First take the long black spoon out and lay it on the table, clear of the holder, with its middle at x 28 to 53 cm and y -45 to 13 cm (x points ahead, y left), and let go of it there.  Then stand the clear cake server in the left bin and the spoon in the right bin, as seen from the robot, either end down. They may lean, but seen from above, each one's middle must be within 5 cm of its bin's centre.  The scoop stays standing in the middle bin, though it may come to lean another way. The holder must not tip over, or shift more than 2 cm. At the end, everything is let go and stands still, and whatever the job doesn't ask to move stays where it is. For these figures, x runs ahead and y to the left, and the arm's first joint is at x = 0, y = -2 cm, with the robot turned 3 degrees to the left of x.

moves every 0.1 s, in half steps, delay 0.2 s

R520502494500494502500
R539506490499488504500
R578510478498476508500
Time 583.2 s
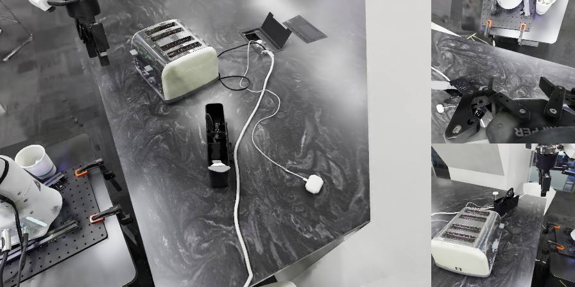C554 R421618397503595470438525574088e346534325

R615516469498464512500
R641520462495458515500
R653520465494454517500
R658518468494450517500
R660516470494448517500
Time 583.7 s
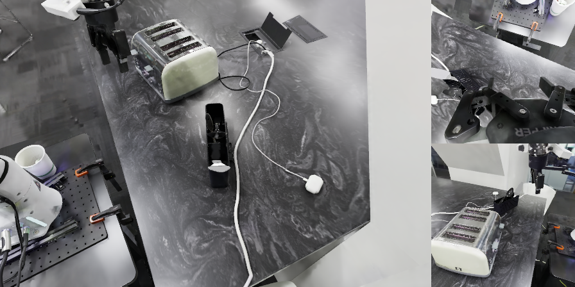C554 R438621391502595470424521561088e353534327

R660516470494448517500
R660514470494448517500
R662514471494448517500
R663514471492448517500
R664514469492450517500
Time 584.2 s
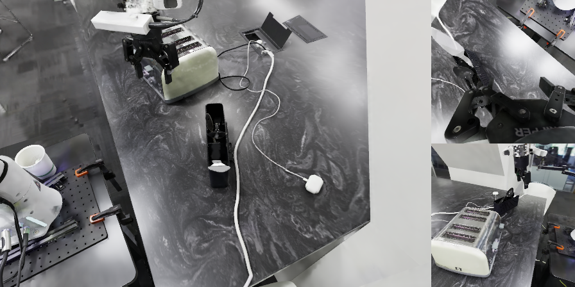C554 R464625383501595469407512535088e369534335

R664516469492450517500
R655514473495454515500
R644512475495458513500
R616508484496466509500
R594502489496472507500
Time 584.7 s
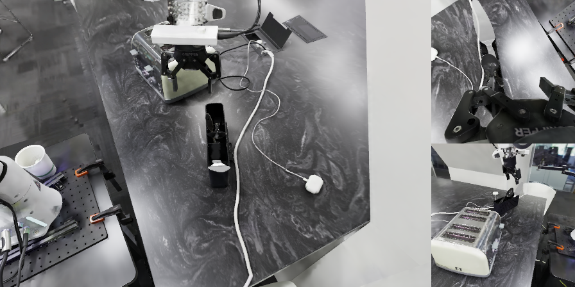C554 R489629377500594467400503507088e385537341

R562496495497482504500
R541492498496488501500
R525490497496492499500
R519488496496494499500
R515488495496496499500
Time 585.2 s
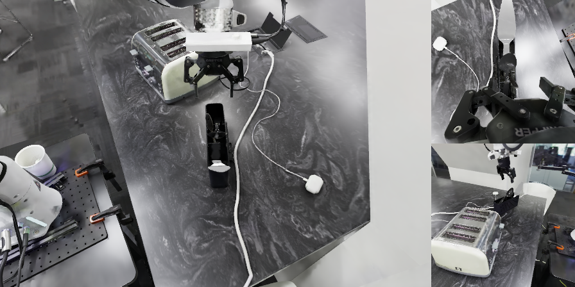C554 R498631376501594467400500497088e394541344

R515488497
R511492496
R507496497
hold
hold
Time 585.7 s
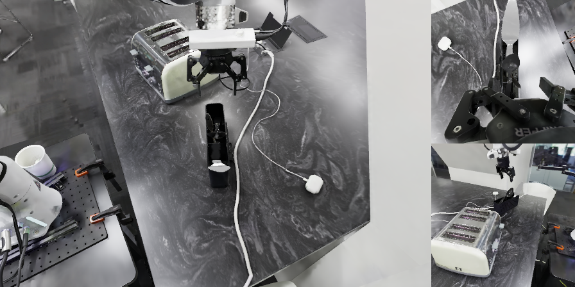C554 R501629376502594466400501495088e394541344

hold
hold
hold
hold
R497516495
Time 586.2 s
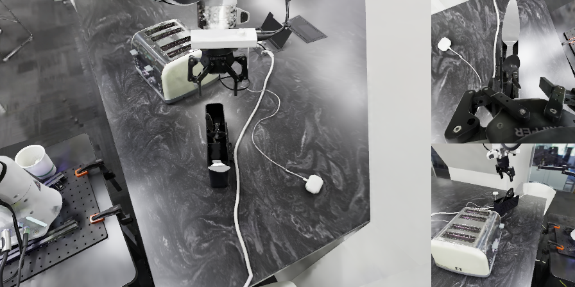C554 R501629375502594465400500495088e395542345

R496532489
R494560480
R496584472
R498588471
R498592471
R498586473
R497578477503500495500
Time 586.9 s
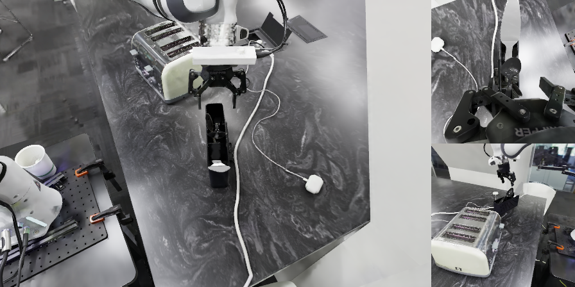C554 R500641371499593464400497495088e397542345

R495556485503500495500
R497546487503502495500
R498540489506502493500
R498538489506502493500
R498536489504502493500
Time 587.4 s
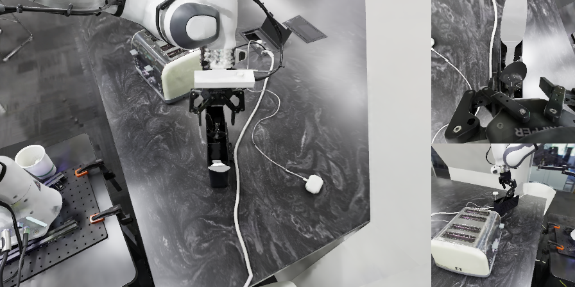C554 R500651368499593464400497494088e399543345

R498532491504502493500
R499530494504504493500
R499528494504504493500
R499524494504504493500
R499522496504504493500
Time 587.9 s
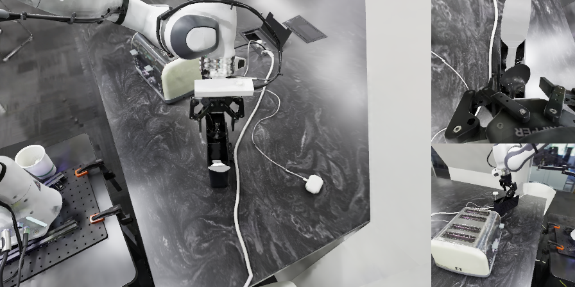C554 R500656366499593464400497493088e400544345

R499522496504504493500
R498518498504504493500
R498516498504504493500
R498512500504506493460
R498512500504506493460
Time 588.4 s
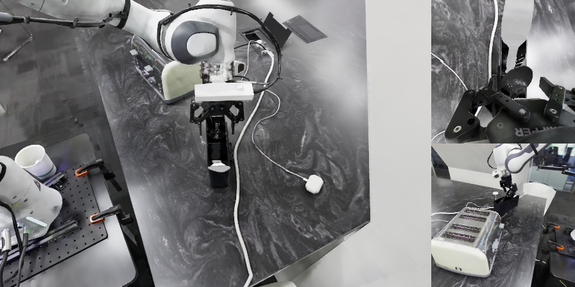C554 R500658365500593464400497493088e401544345

R500510500504506493460
R500510500504506493460
R498508500503504495460
R496504499503502496460
R494506499502502498460
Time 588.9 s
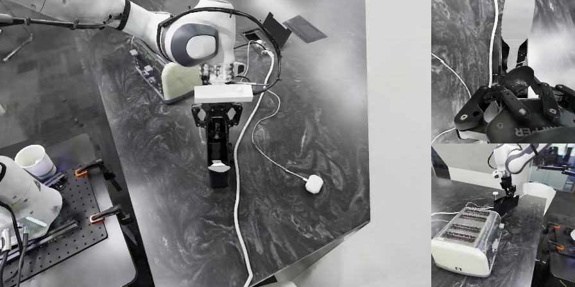C554 R500659365501594465400499494056e401544345

R494504499500502500460
R494504499
R496504499
R496504499
R496504499
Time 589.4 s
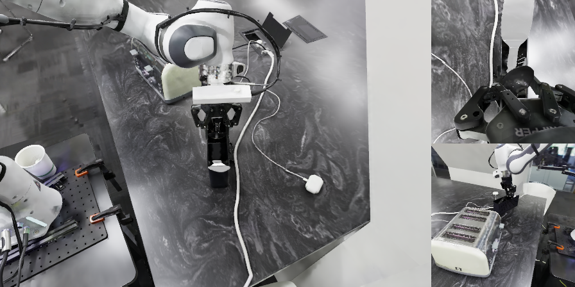C554 R500659365502594466400500495055e400544344

R496504499
R496504499
R496504499
R496504499
R496504499
R496504499
R496504499
R496504499
R497488493502498500490
R497470485504496501490
R497440475512494502490
R499410465520490504490
R496392469528488504490
R493384474534488505490
R487402483531488507490
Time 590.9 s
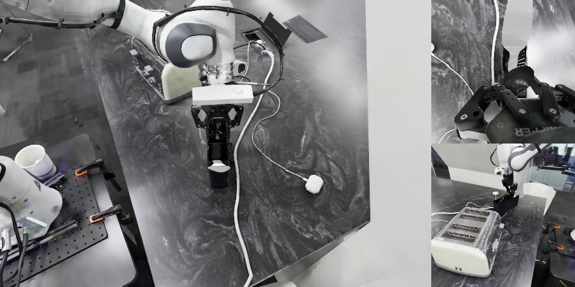C554 R502652361503596471400502495055e396541341

R485424493527490508490
R481454502517490508490
R482474508511490508490
R483484513506492509490
R485486513506492509490
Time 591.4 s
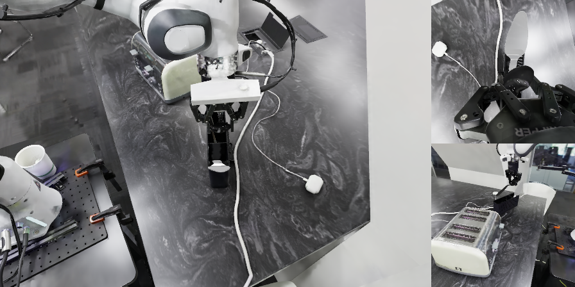C554 R502640357505598483400504493055e389538336

R487486514506492509490
R487484514506492509490
R492484511505494507490
R496484507503496505490
R501488504
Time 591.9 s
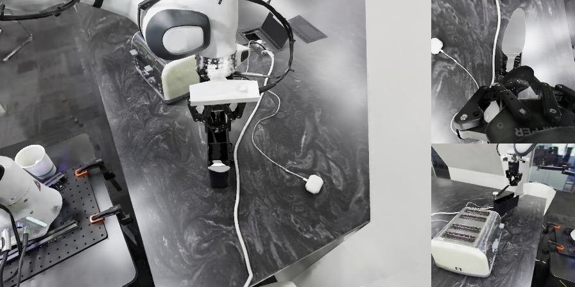C554 R500639358502599485400501491055e388537336

R504494503
hold
R502504500
R502506500
R502506500
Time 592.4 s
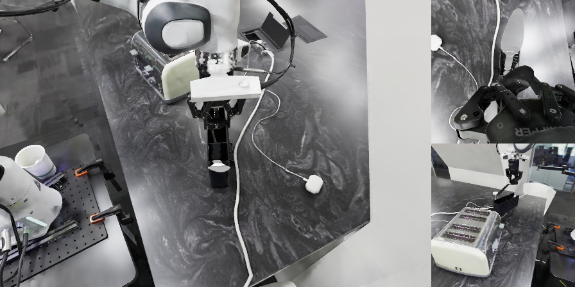C554 R500637358501599486400500490055e388537336

R502506500
R502506500
R502504500
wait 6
R483500492502500498490
R463502484506500499490
R436504472510500500490
R412502461515498499490
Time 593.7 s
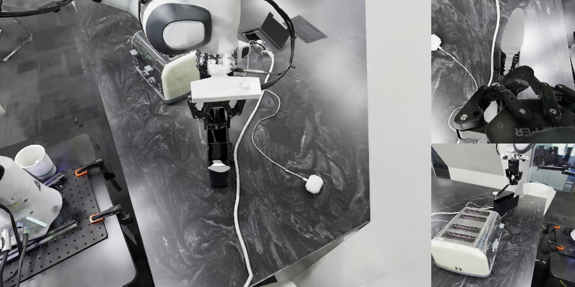C554 R499638358500599486400499490055e387537335

R397500454517498497490
R416496462513496497490
R413502459513496495490
R411508459515496495490
R404516453517496495490
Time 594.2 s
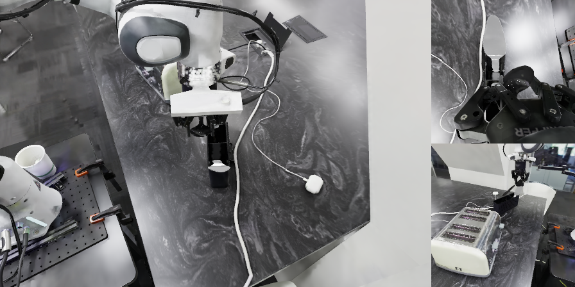C554 R487638352498600493400497491055e377534331

R421514459515498495490
R430526453513498495490
R437538448513498495490
R437554442515496495490
R449546452513496495490
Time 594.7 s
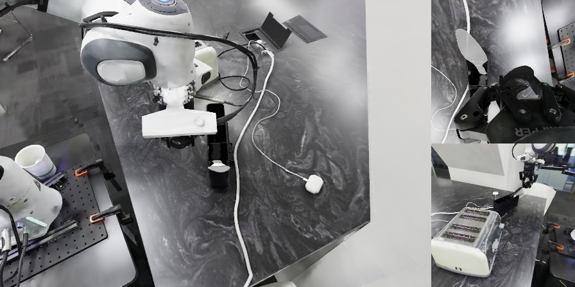C554 R476641346497600500400497491055e367533328

R459552451511498494490
R471558451511498494490
R475570446511498494490
R481558455509496496490
R484566452507496497490
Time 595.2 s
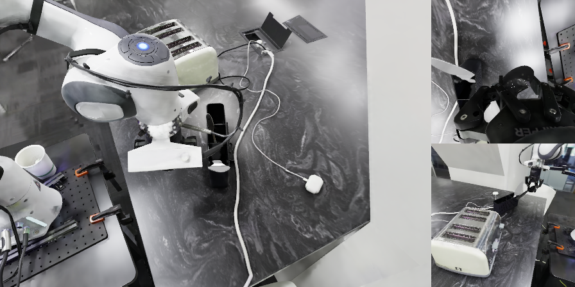C554 R470651335497600508400498491055e365533325

R488570452507496497490
R489582445509498498490
R491568455507498497490
R492576461505498497490
R494584470
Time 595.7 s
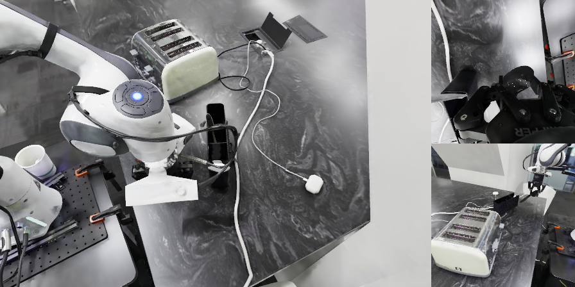C554 R468662326497599513400498491055e370533324

R491592474505496497490
R490580478
R492574482
R494566489
R495560495
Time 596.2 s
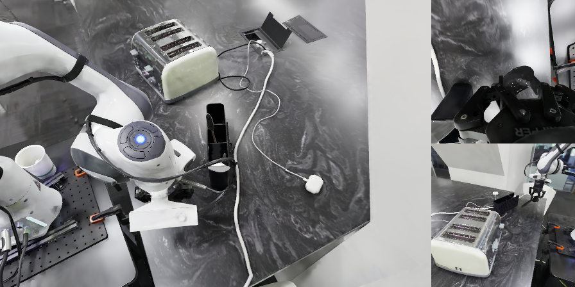C554 R467675322497599516400498490055e380535326

R495552497
R494546499
R496536499
R496530501
R498526502
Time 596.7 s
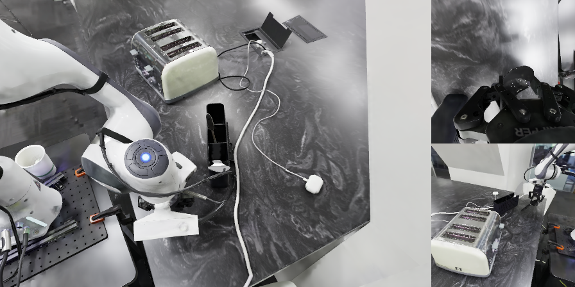C554 R467683322497599516400498490055e387537327

R498524502
R498524500
R498522500
R498518500
R498514500
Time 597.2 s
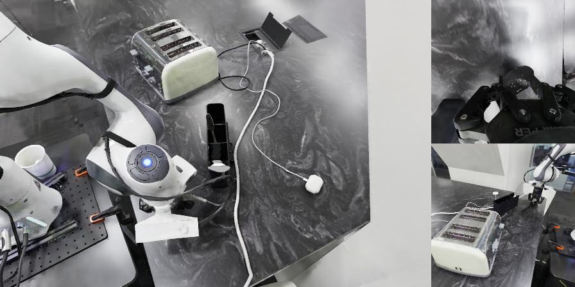C554 R467687322497599516400498490055e390538328

R498510500499498496523
R500508500499498496523
R498506500499498496523
R498506500498498498515
R496506499498498498505
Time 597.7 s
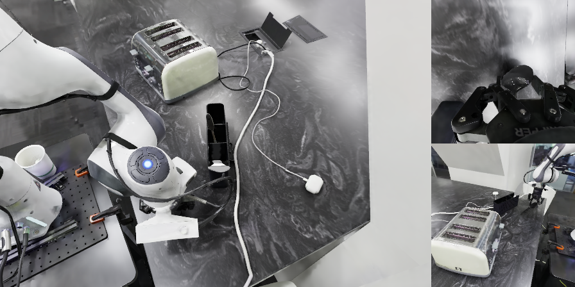C554 R467688322497599516400499490068e392538329

R494506499
R492504498
R493502496
R496498497
R498496498
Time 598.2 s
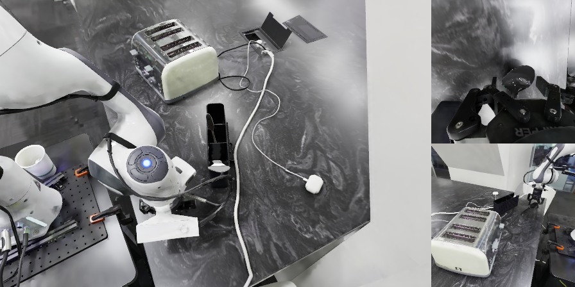C554 R467690322498599515401500489078e392538329

R500496500
R500496502
R500496502
R500496502
R500496500
R500496500
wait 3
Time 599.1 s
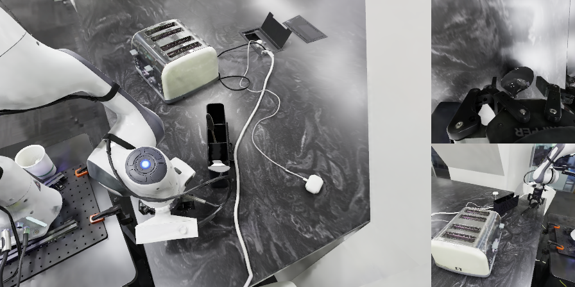C554 R467690322498599515401500489078e392538329

hold
R498480502
R498460502
R498418502
R495382503503502505500
R493354503505506505500
R495338503507508506500
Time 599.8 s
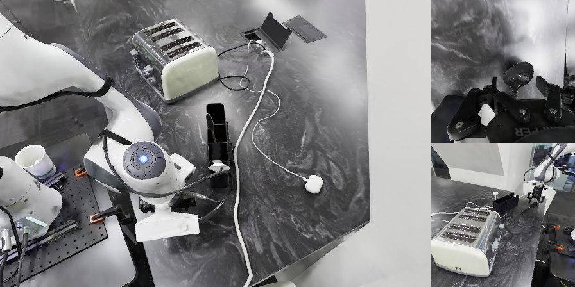C554 R468682322499599515401501488078e385536327

R497334504507510506506
R499336504507510506506
R509342504507510508508
R522348505507510508500
R552368505504508509500
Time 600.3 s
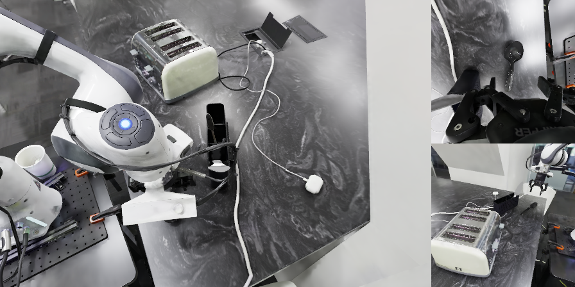C554 R469653325501597523400503491084e366533323

R580388507502508511500
R612426509500508510500
R639458519499506512500
R645490522499506514500
R645512520499504514500
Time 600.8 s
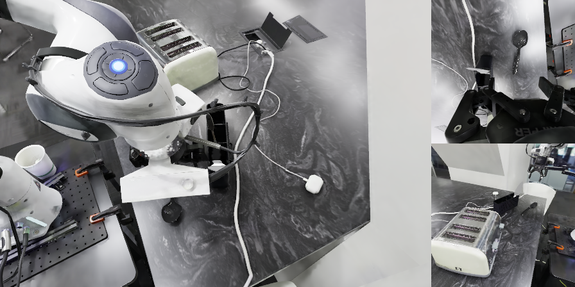C554 R481630327503596526400505493086e365533323

R619522515497504514500
R596520510497504514500
R562514507498502512500
R540506506500502510500
R522502505500502508500
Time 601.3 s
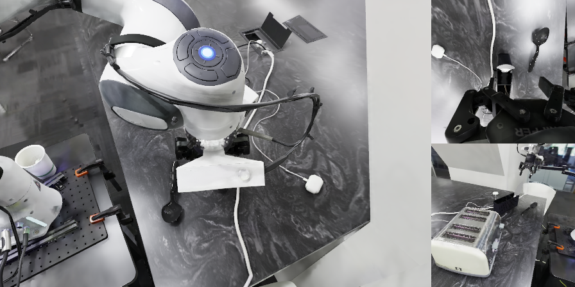C554 R499632329501597526400502494086e382535326

R513500505500504508500
R509502504500502508500
R509504504500504508500
R510506502499504506500
R510506502
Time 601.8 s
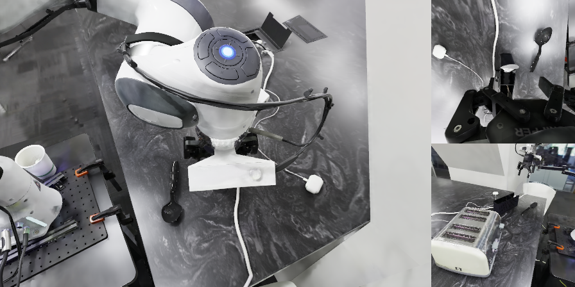C554 R501631330499596526400501494086e386536327

R505504503
hold
hold
R496496497
R496498497
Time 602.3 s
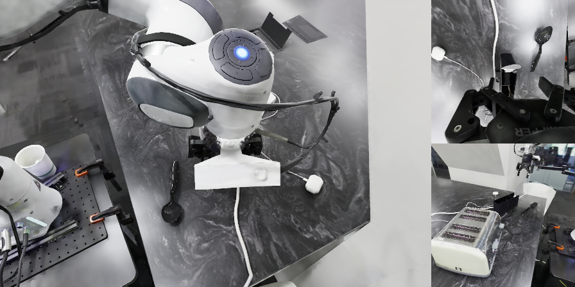C554 R503632330497597526400498495086e389537328

R496498499
R496498499
R496498501
R496498501
R496498501
R496498501
R496498501
R496500501
R496502501
R496502501
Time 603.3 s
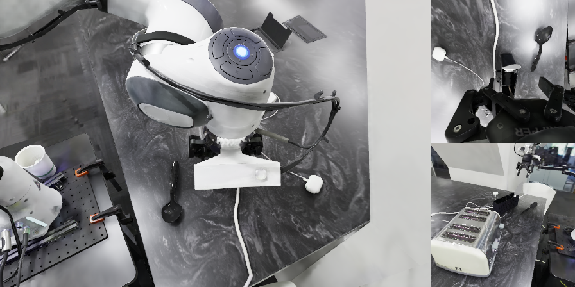C554 R503632330498597526400499496086e389537328

R496504499
R496502499
hold
hold
hold
hold
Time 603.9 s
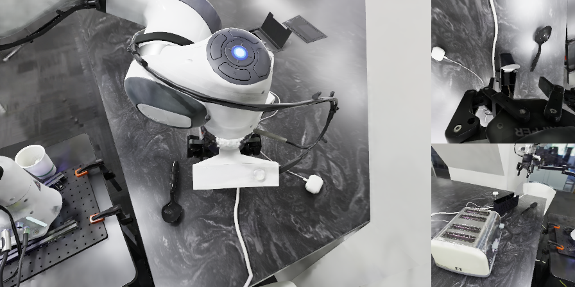C554 R502632330497597526400498496086e388537328

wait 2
R502518502
R501534506
R499560512500502500500
R503576515
R506580518
R511560515
R515552515
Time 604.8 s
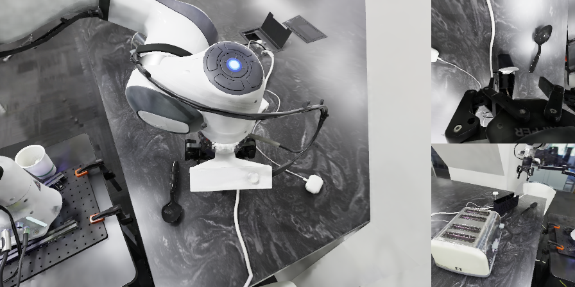C554 R500638332496597525400497496086e389537328

R518544514
R518542514503502496500
R516540512
R516536512
R516528510
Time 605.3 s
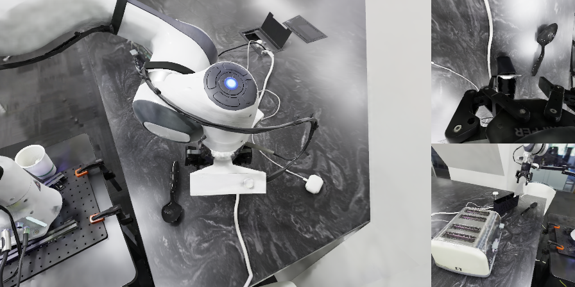C554 R499647334496597524400496496086e391538329

R518524510
R518524510
R519522508
R517524508
R517522508
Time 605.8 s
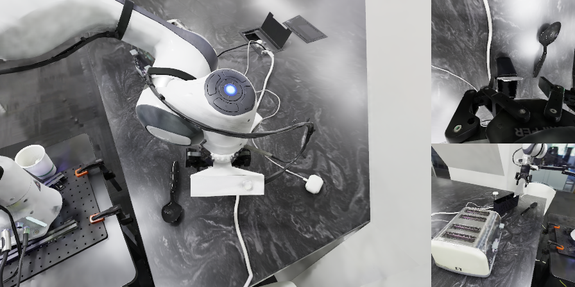C554 R499650334495597524400496497086e392539329

R517520508
R517518506
R517514506503500496460
R518512504503500496460
R518512504503500496460
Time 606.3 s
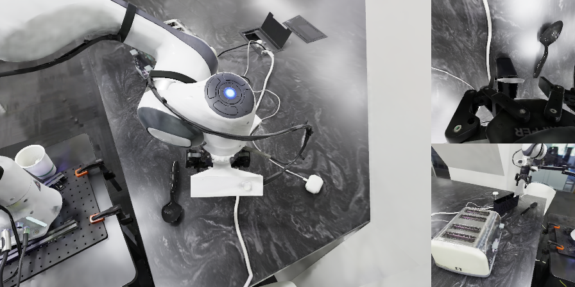C554 R499652335495597524400496497082e393539330

R518510504503500496460
R516510503503500496460
R512508502502498498460
R508508502502500500460
R508508500500500500460
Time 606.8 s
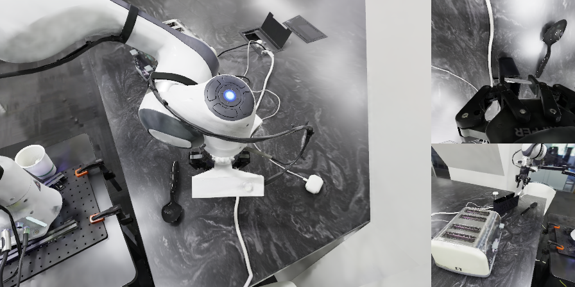C554 R500653335497597525400498497050e394539330

R506508499500500500460
R506508499
R504508499
R504508499
R504506499
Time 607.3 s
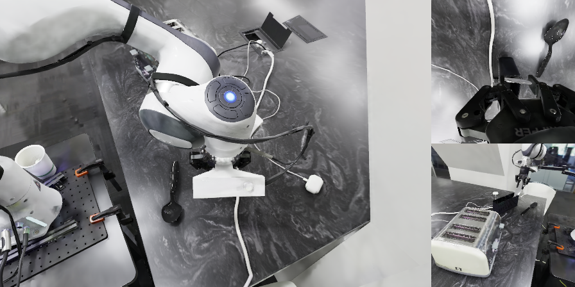C554 R501653336497597526400498497050e394539330

R504506499
R504506499
R504506499
R504506499
R504506499
R504506499
R504506499
R502506498
R505488497496500499490
R507468495494498499490
R507430495486498497490
R508396493480498496490
R498360498474500499490
R485336503471502500490
R478328516467504501490
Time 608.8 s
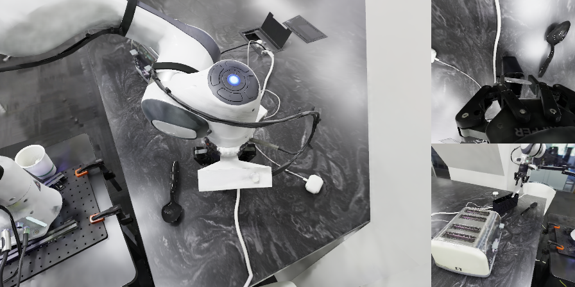C554 R504647336500598522400501495050e393539330

R476328526465506501490
R478344548463508502490
R480360565461508502490
R483380582459508502490
R487396591459508502490
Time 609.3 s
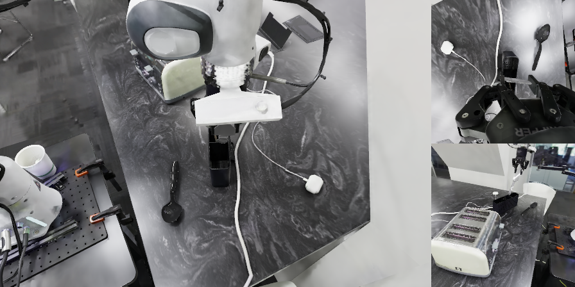C554 R504620344501600506400501492050e385536331

R489418600459510500490
R494436605459510500490
R499458610459512500490
R501472613460512498490
R505480603464512496490
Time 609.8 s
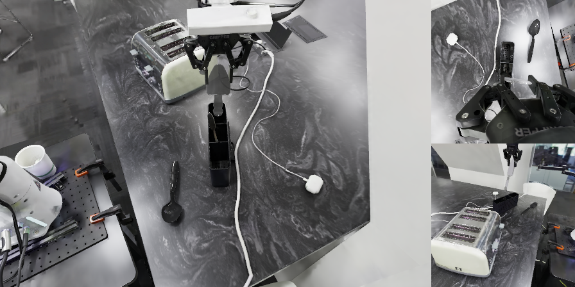C554 R500606368501599487400500491050e387537338

R507480591466512497490
R509476563472512496490
R512472539477512495490
R512468509481512494490
R511466488485512493490
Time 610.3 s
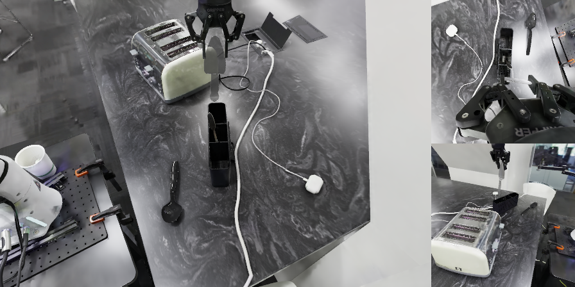C554 R499607392500596471400497491050e396543349

R507464477487512493490
R504464472489512494490
R501464474489512494490
R499466473489512494490
R500472480493508494490
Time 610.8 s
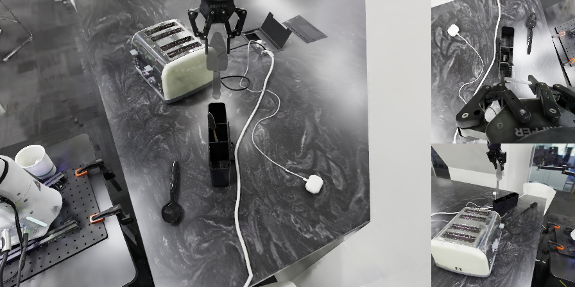C554 R500607394500595468400497492050e399546353

R499482487495506497490
R497492493
R497498495
hold
hold
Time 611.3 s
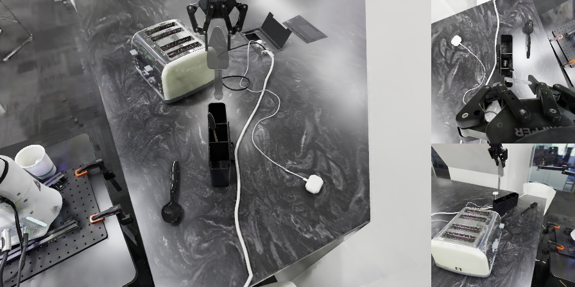C554 R500603391501593464400500497050e399546353

hold
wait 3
R501520506498498502490
R501540513496498501490
R501566523489498502490
R504586529485500501490
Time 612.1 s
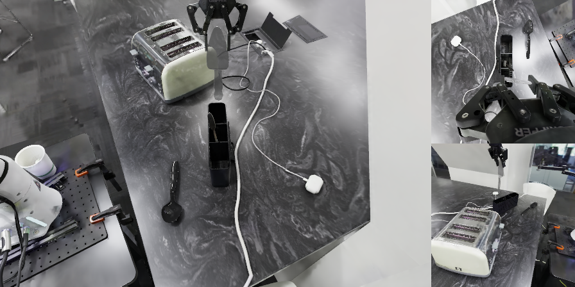C554 R500604391500593464400499496050e400546353

R507590534484500501490
R511594537482500500490
R512594539478498497490
R515580536480498496490
R516580540477498495490
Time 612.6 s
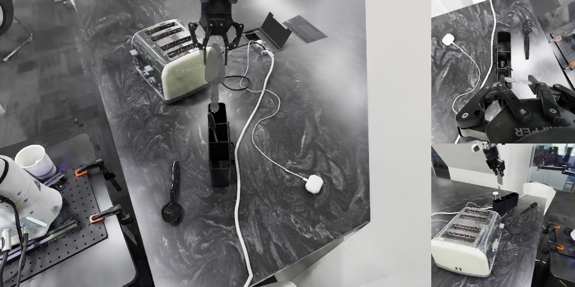C554 R499618395497589455400495497050e403550358

R516580542473500494490
R515562536477500495490
R511560533474500497490
R512552529474502497490
R511544525476502497490
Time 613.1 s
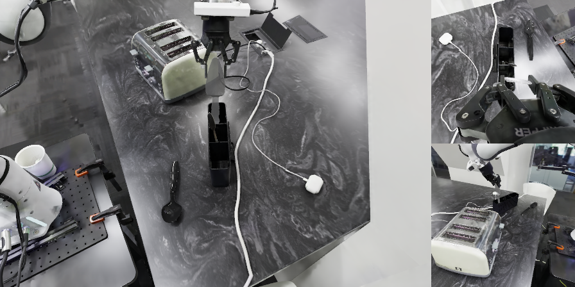C554 R499635401499581441400496496050e409560367

R511540525478502497490
R512532521480502496490
R512526519482500496490
R511520517485500495490
R509514514489500496490
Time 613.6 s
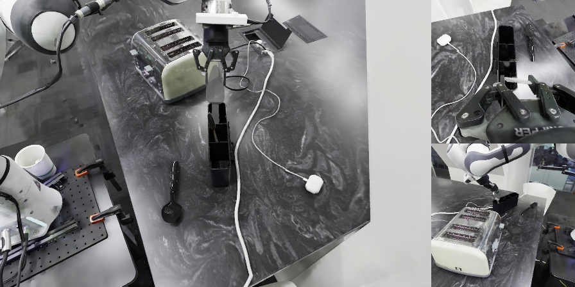C554 R499642404498573432400495497050e412569374

R507510514489500496490
R507510514489500496490
R508506512491500496490
R506506511493500496490
R506504509493500496490
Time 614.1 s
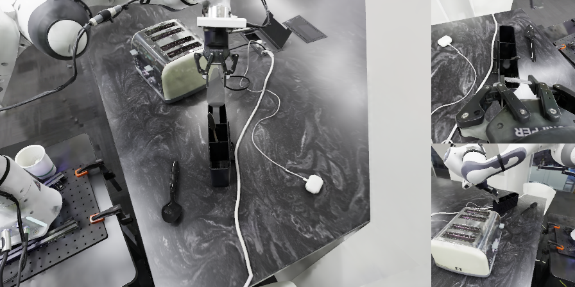C554 R500646405499569427400495497050e414575378

R506504509495500497490
R507504508495500497490
R507504508495500497525
R507502508496500497525
R505502507496500497525
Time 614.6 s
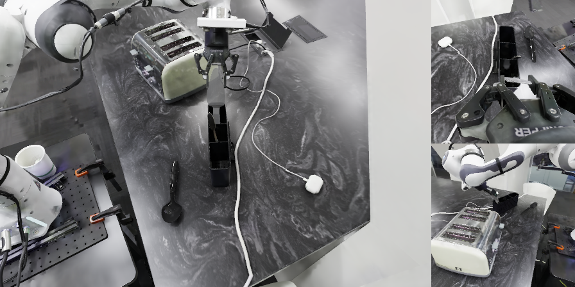C554 R500647406499567426400496497050e414578380

R505500505496500497517
R503498505496500497508
R503498507
R501500506
hold
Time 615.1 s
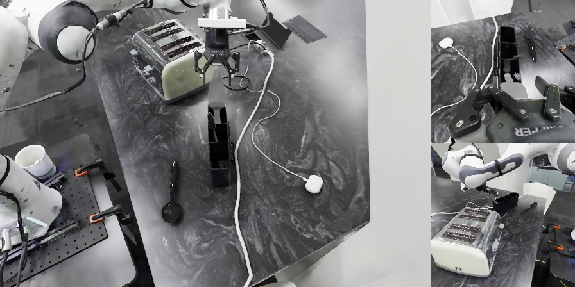C554 R500647406500566425400497498075e414580381

hold
hold
hold
hold
hold
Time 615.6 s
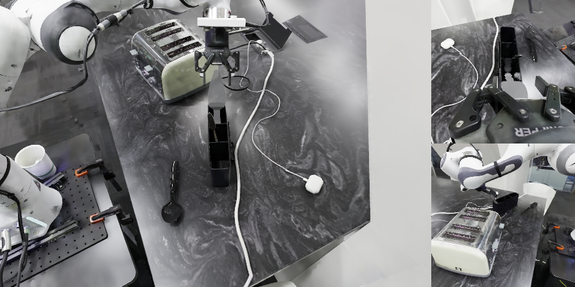C554 R501647407500565424400497498075e414581382

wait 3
R496478501
R493456503
R468428497
R440408492
R399432475502496502490
R362462457502496502490
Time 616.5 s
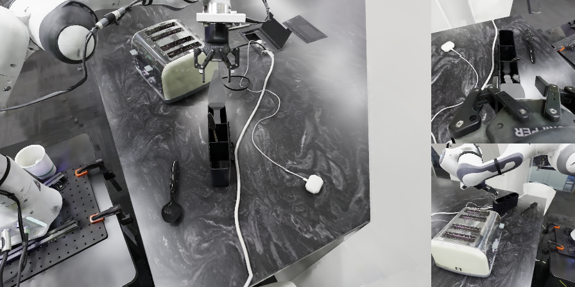C554 R499641407499565424400498499075e412577380

R340502434502498502487
R331532419502498498494
R348564398505498497493
R366588382505500497500
R401608371507500495500
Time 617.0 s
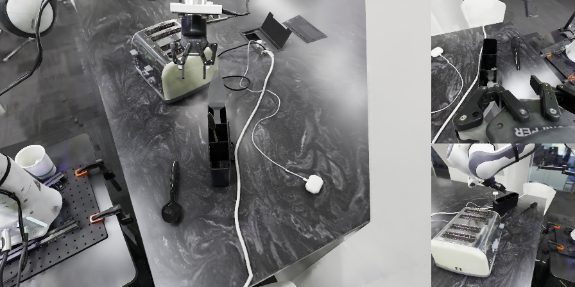C554 R481636402499564423400496498058e403560373

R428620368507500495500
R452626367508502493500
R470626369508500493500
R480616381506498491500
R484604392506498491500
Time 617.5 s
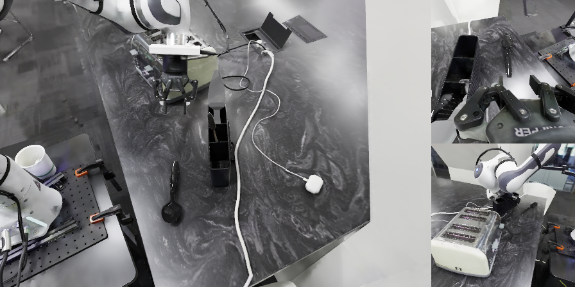C554 R468656381498565424400495498056e396549363

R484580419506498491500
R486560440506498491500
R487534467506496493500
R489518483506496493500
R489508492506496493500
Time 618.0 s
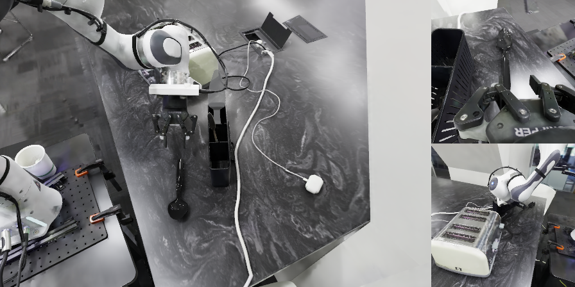C554 R468672365498565424400497499056e399548360

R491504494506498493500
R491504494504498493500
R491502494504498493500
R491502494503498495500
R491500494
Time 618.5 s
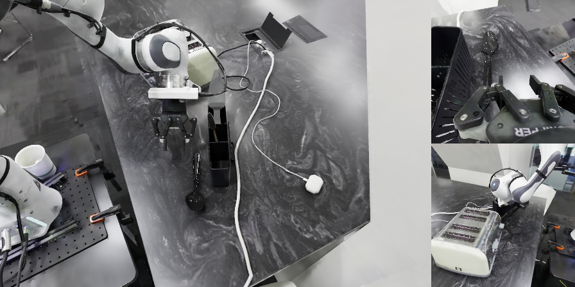C554 R467674364500566425400498498056e398548359

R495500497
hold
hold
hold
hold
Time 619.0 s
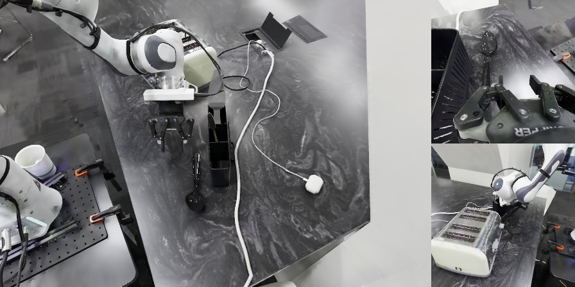C554 R466674363502567426400500498056e397546358

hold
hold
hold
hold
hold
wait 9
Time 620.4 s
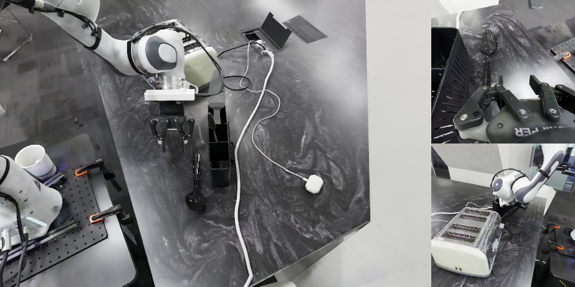C554 R466674363502567426400500498056e397547358

R498496500
R503500496500494500500
R508504493500486500500
R517510487500472502511
R522520484502462502511
R523526478501452504516
R524526474501448504508
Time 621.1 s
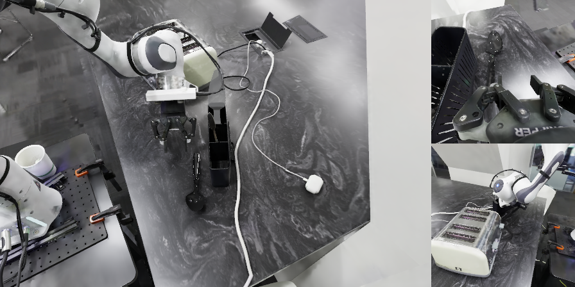C554 R469675363508566425400501491063e397547358

R522522474503446507514
R520518474503446507508
R522522464503452507510
R521526457503458507505
R516532452503472507500
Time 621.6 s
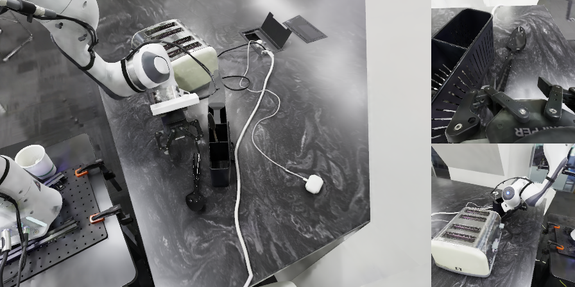C554 R477681360531565430408501461084e398547357

R512534451503484507500
R506530462503492505500
R504528472503496505500
R500522482
R499518487
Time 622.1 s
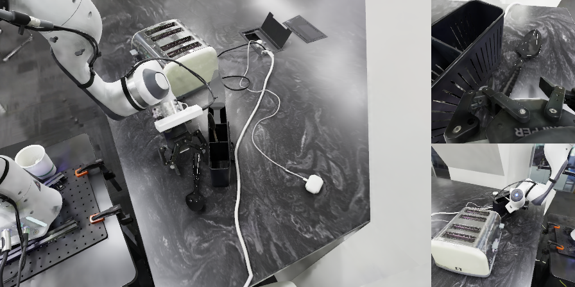C554 R482686353539565435414500448088e400547354

R500512492
R499510494
R489508496
R480506496
R470506498
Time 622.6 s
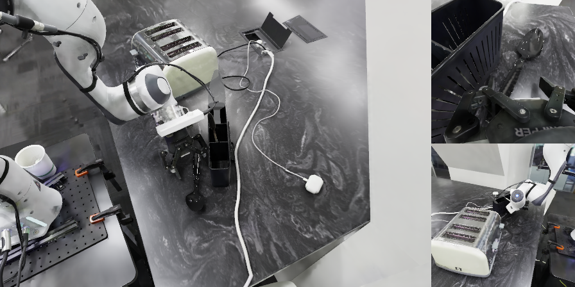C554 R482688351539566435415499448088e401547354

R460506498
R455502501
R454496503
R456492503
R463488502
R465484501504498499471
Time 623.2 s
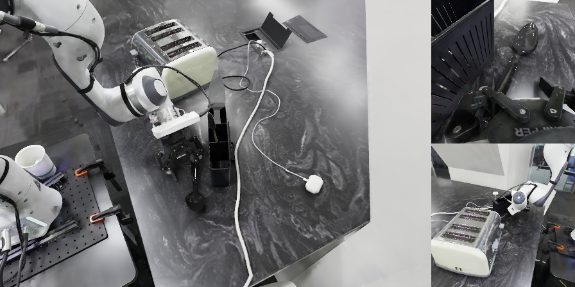C554 R478690351538566435415498448088e400547355

R465482501504498499471
R465480501502500498474
R465482501502500498485
R467486499502500498494
R472488496
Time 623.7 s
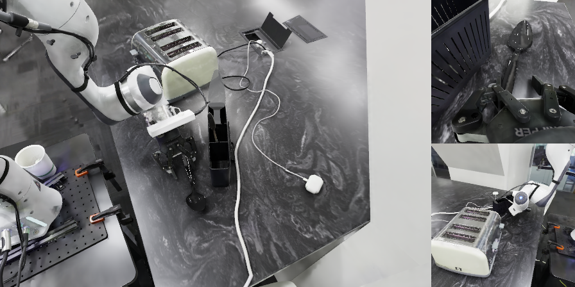C554 R475689352539567436415499447058e399546354

R477488495
R478488495
R480488496
R482490496
R489492496
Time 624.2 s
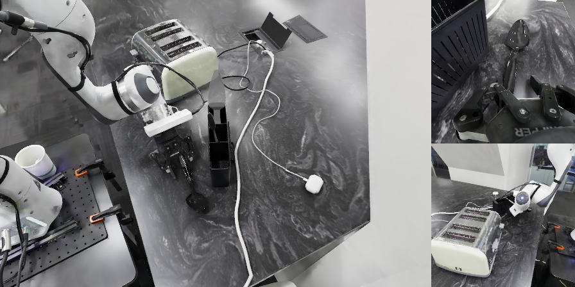C554 R473689352539567436415499447058e397545353

R495494495
R499498496
hold
R502504500
R502504500
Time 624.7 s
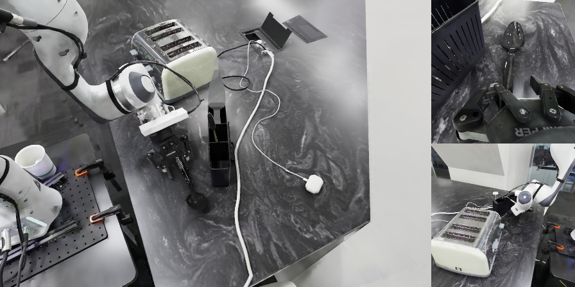C554 R471687351539567437415500447058e395544352

R502504502
R502504500
R502504502
R502504500
R502504500
R502504500
R502504500
R502504502
R504504503
R504502503
R504502503
R504500503
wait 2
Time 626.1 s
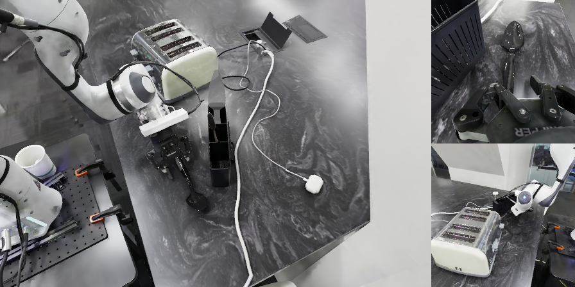C554 R471687351539567437415500447058e395544352

hold
hold
hold
R498500500500500500460
R498500500500500500460
R498500500500500500460
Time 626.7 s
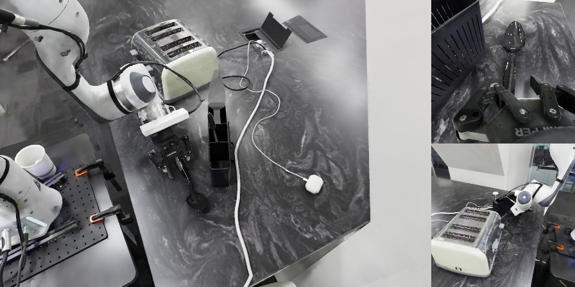C554 R472687352539567437415500447054e396544353

R498500500500500500460
R498500500500500500466
R498500500500500500476
R498500500500500500479
R498500500500500500479
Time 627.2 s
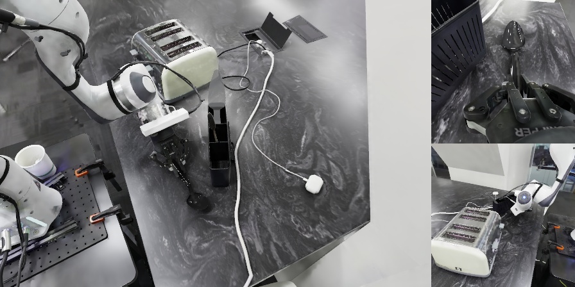C554 R472687352539567437415500447022e395543352

R498500500500500500479
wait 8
R498480500505506497490
R498458500510510492490
R502422500523524480490
R504392501535534471490
R503374496542542464490
R500368492547546461490
R496372489548546459490
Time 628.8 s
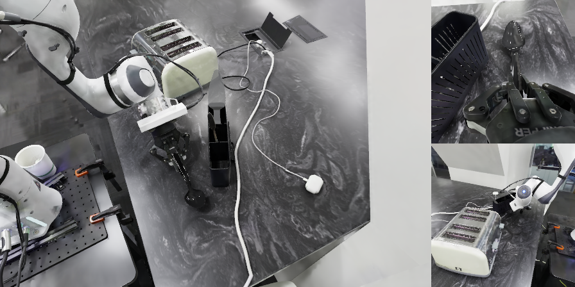C554 R473678354538570440410515460022e389540347

R494378491550548457490
R493384492550548457490
R493388494550548457490
R495390495550546457490
R495392493550546457490
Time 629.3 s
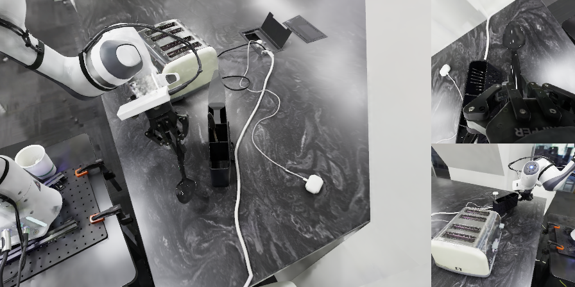C554 R475656353541576449411545496022e372534332

R497394493549546459490
R499394494551548460490
R505400495549548459490
R509404496550548457490
R517416495550546457490
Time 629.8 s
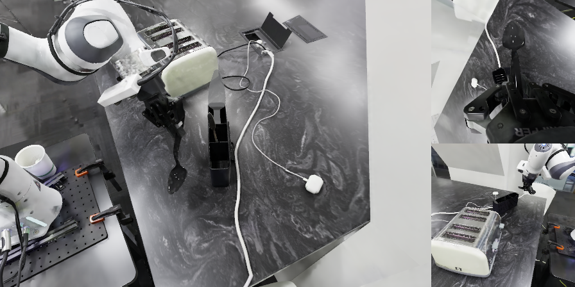C554 R476637354547578459430561536022e357533322

R521424496548546459490
R529436498548546459490
R535444499548548459490
R545454501546548459490
R553458501544548458490
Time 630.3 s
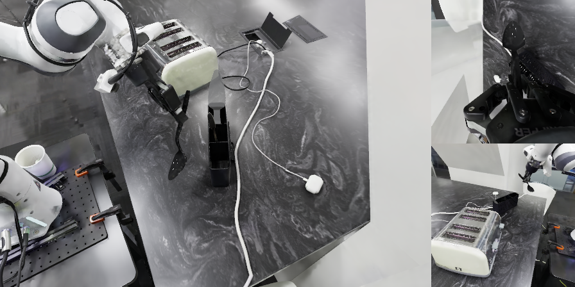C554 R480624354555577467462558572022e349535317

R566464500542548456490
R573470501542546456490
R579478502540546455490
R583484503542546458490
R580486507537544461490
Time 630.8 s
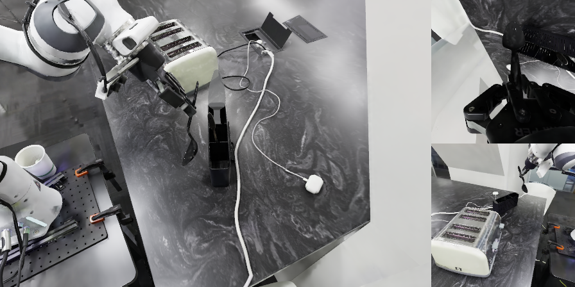C554 R488619355565570471500538592022e349534320

R576486506536540465490
R566486506527530471490
R556486506519522475490
R542488503512514484490
R533488501504506489490
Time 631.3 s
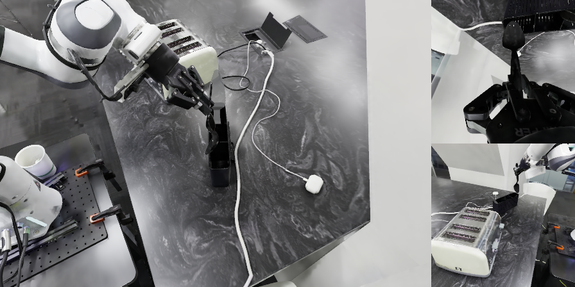C554 R497618356570564469529515595022e355533325

R525488499501502494490
R521488496
R519488498
R519490498
R516492499
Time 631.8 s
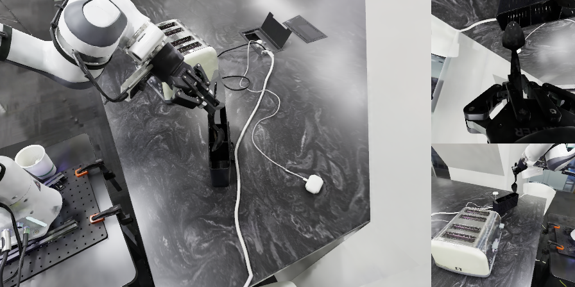C554 R499618356571563469532511594022e357533327

R513496499
R506500499
R502500500
hold
hold
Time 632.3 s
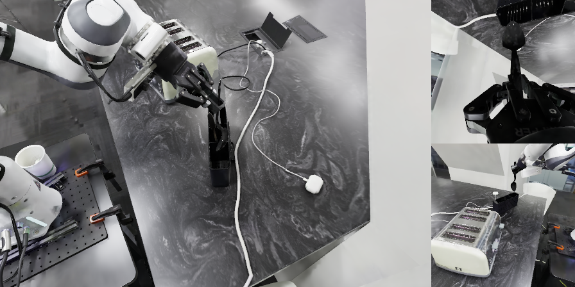C554 R501617356572562468532511594022e359533328

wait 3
R498520502496502499490
R497540504494504499490
R495570505490506500490
R493594503487510501490
R494578499489510502490
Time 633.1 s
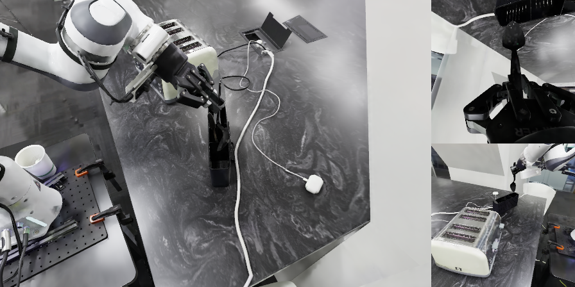C554 R501619357573561468532511594022e360533328

R494576499487508501490
R496572499486508499490
R498572500484508499490
R500570502484508499490
R502554500486506499490
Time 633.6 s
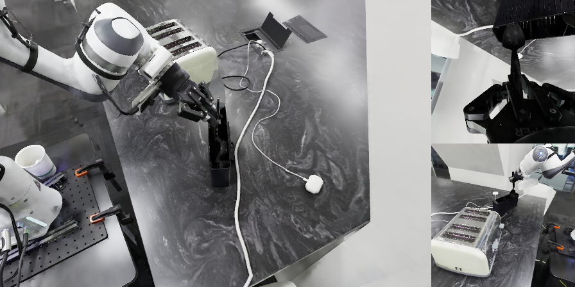C554 R500635359571559462535518592021e370533333

R504542501486504499490
R504532501488504498490
R504528503488504498490
R502524502488504498490
R502520502488502498490
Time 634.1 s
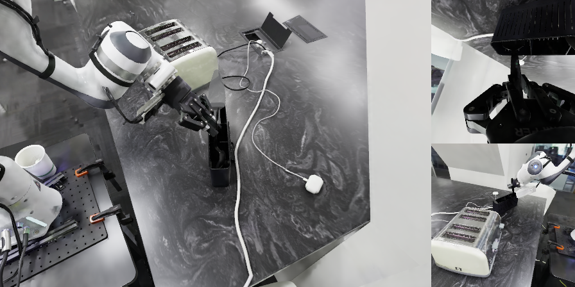C554 R500645359570557458536523591021e377535336

R502518500490502498490
R502514500490502498490
R500512498490504498490
R500510500490504498490
R500506500493502496490
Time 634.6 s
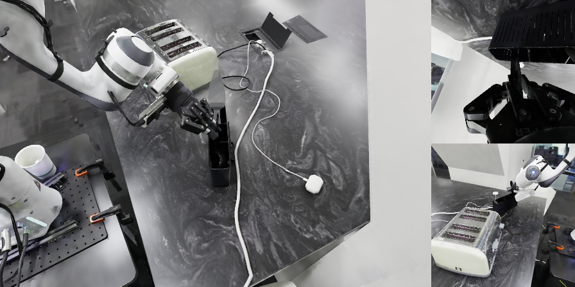C554 R500649360570556456536525590021e381535338

R500504498493502496490
R501500496493502496533
R499498496492504498533
R499496496494504499533
R498496498494502499524
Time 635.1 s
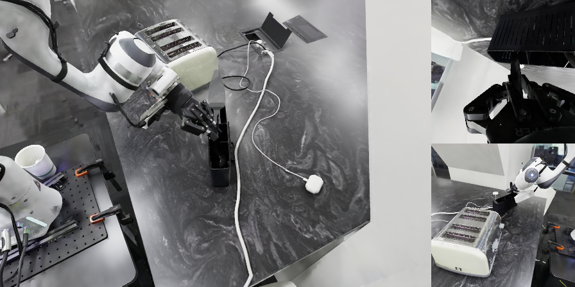C554 R500650360571555456536526590031e383536339

R496498497496502499514
R496500497496502499505
R497502495
R499502496
R498502498
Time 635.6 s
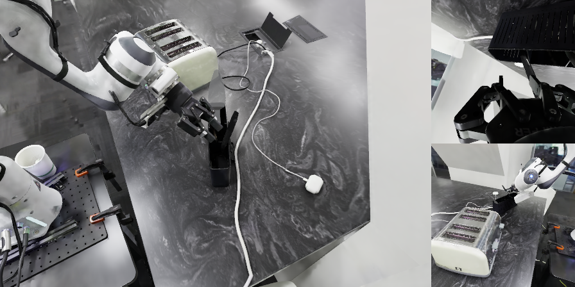C554 R500649360571553454536528589055e383536339

hold
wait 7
R488488508
R476476515
R453448531
R430422540
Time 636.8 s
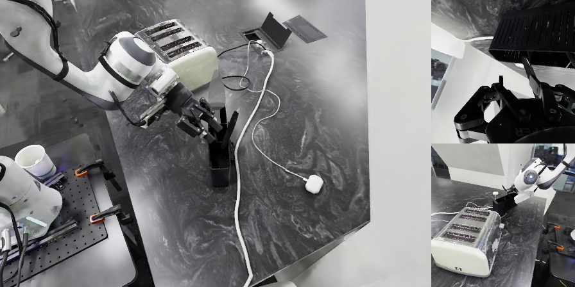C554 R500650361570553453537528588055e381536339

R418408542
R413406537494496501500
R426422519494496501500
R439440508493496503500
R460464494493496503500
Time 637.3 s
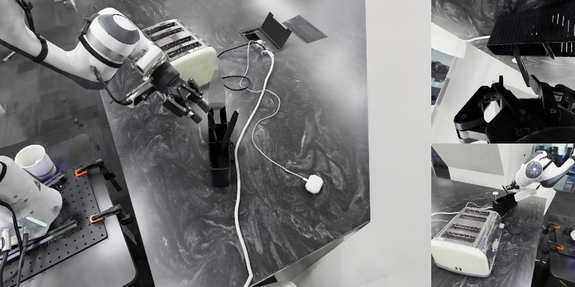C554 R489637371571554454538525589055e372534337

R474480488493498503500
R484490487493498503500
R488494487493498503500
R488494489493498503500
R490494490493498503500
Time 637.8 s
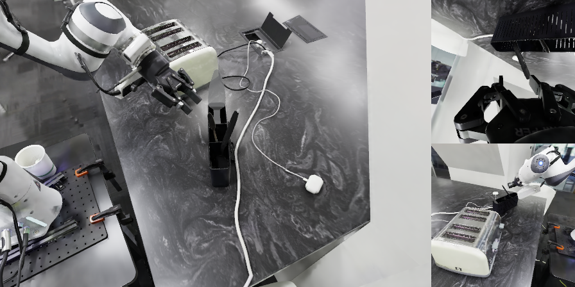C554 R486634372571554454538525589055e366533335

R489492492493498503500
R493492494
R497494495
R499498496
hold
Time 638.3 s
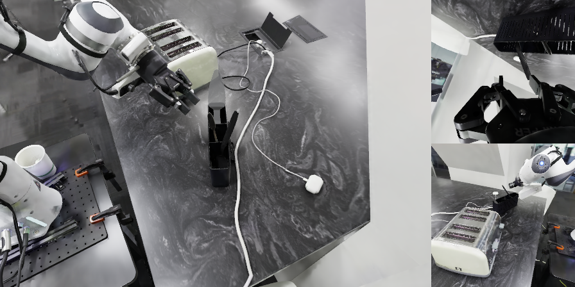C554 R484633371570553453537529588055e364533335

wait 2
R504502503
R504502503
R504502503
R504502503
R503502505
R503502505
R504502503
R504502503
R504502503
R504502503
R504502503
R504502503
R504502503
R504502503
R502500502
hold
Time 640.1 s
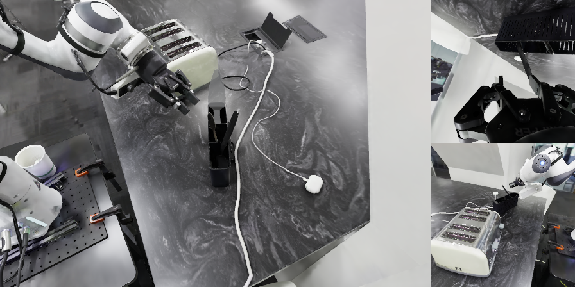C554 R484633370570553453537529588055e364533334

hold
hold
hold
hold
hold
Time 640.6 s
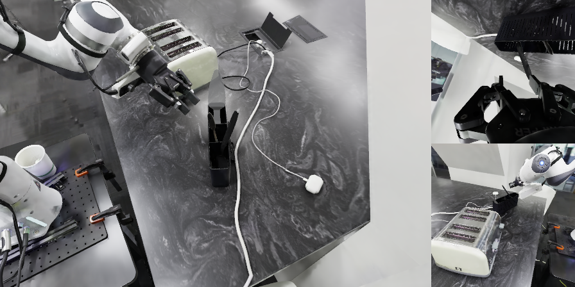C554 R484633371570553453537529588055e364533335

hold
hold
hold
hold
hold
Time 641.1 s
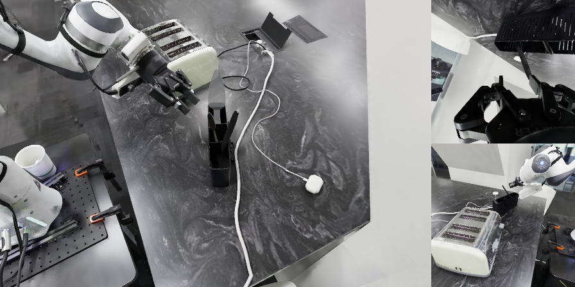C554 R484633371570553453537529588055e364533335

done
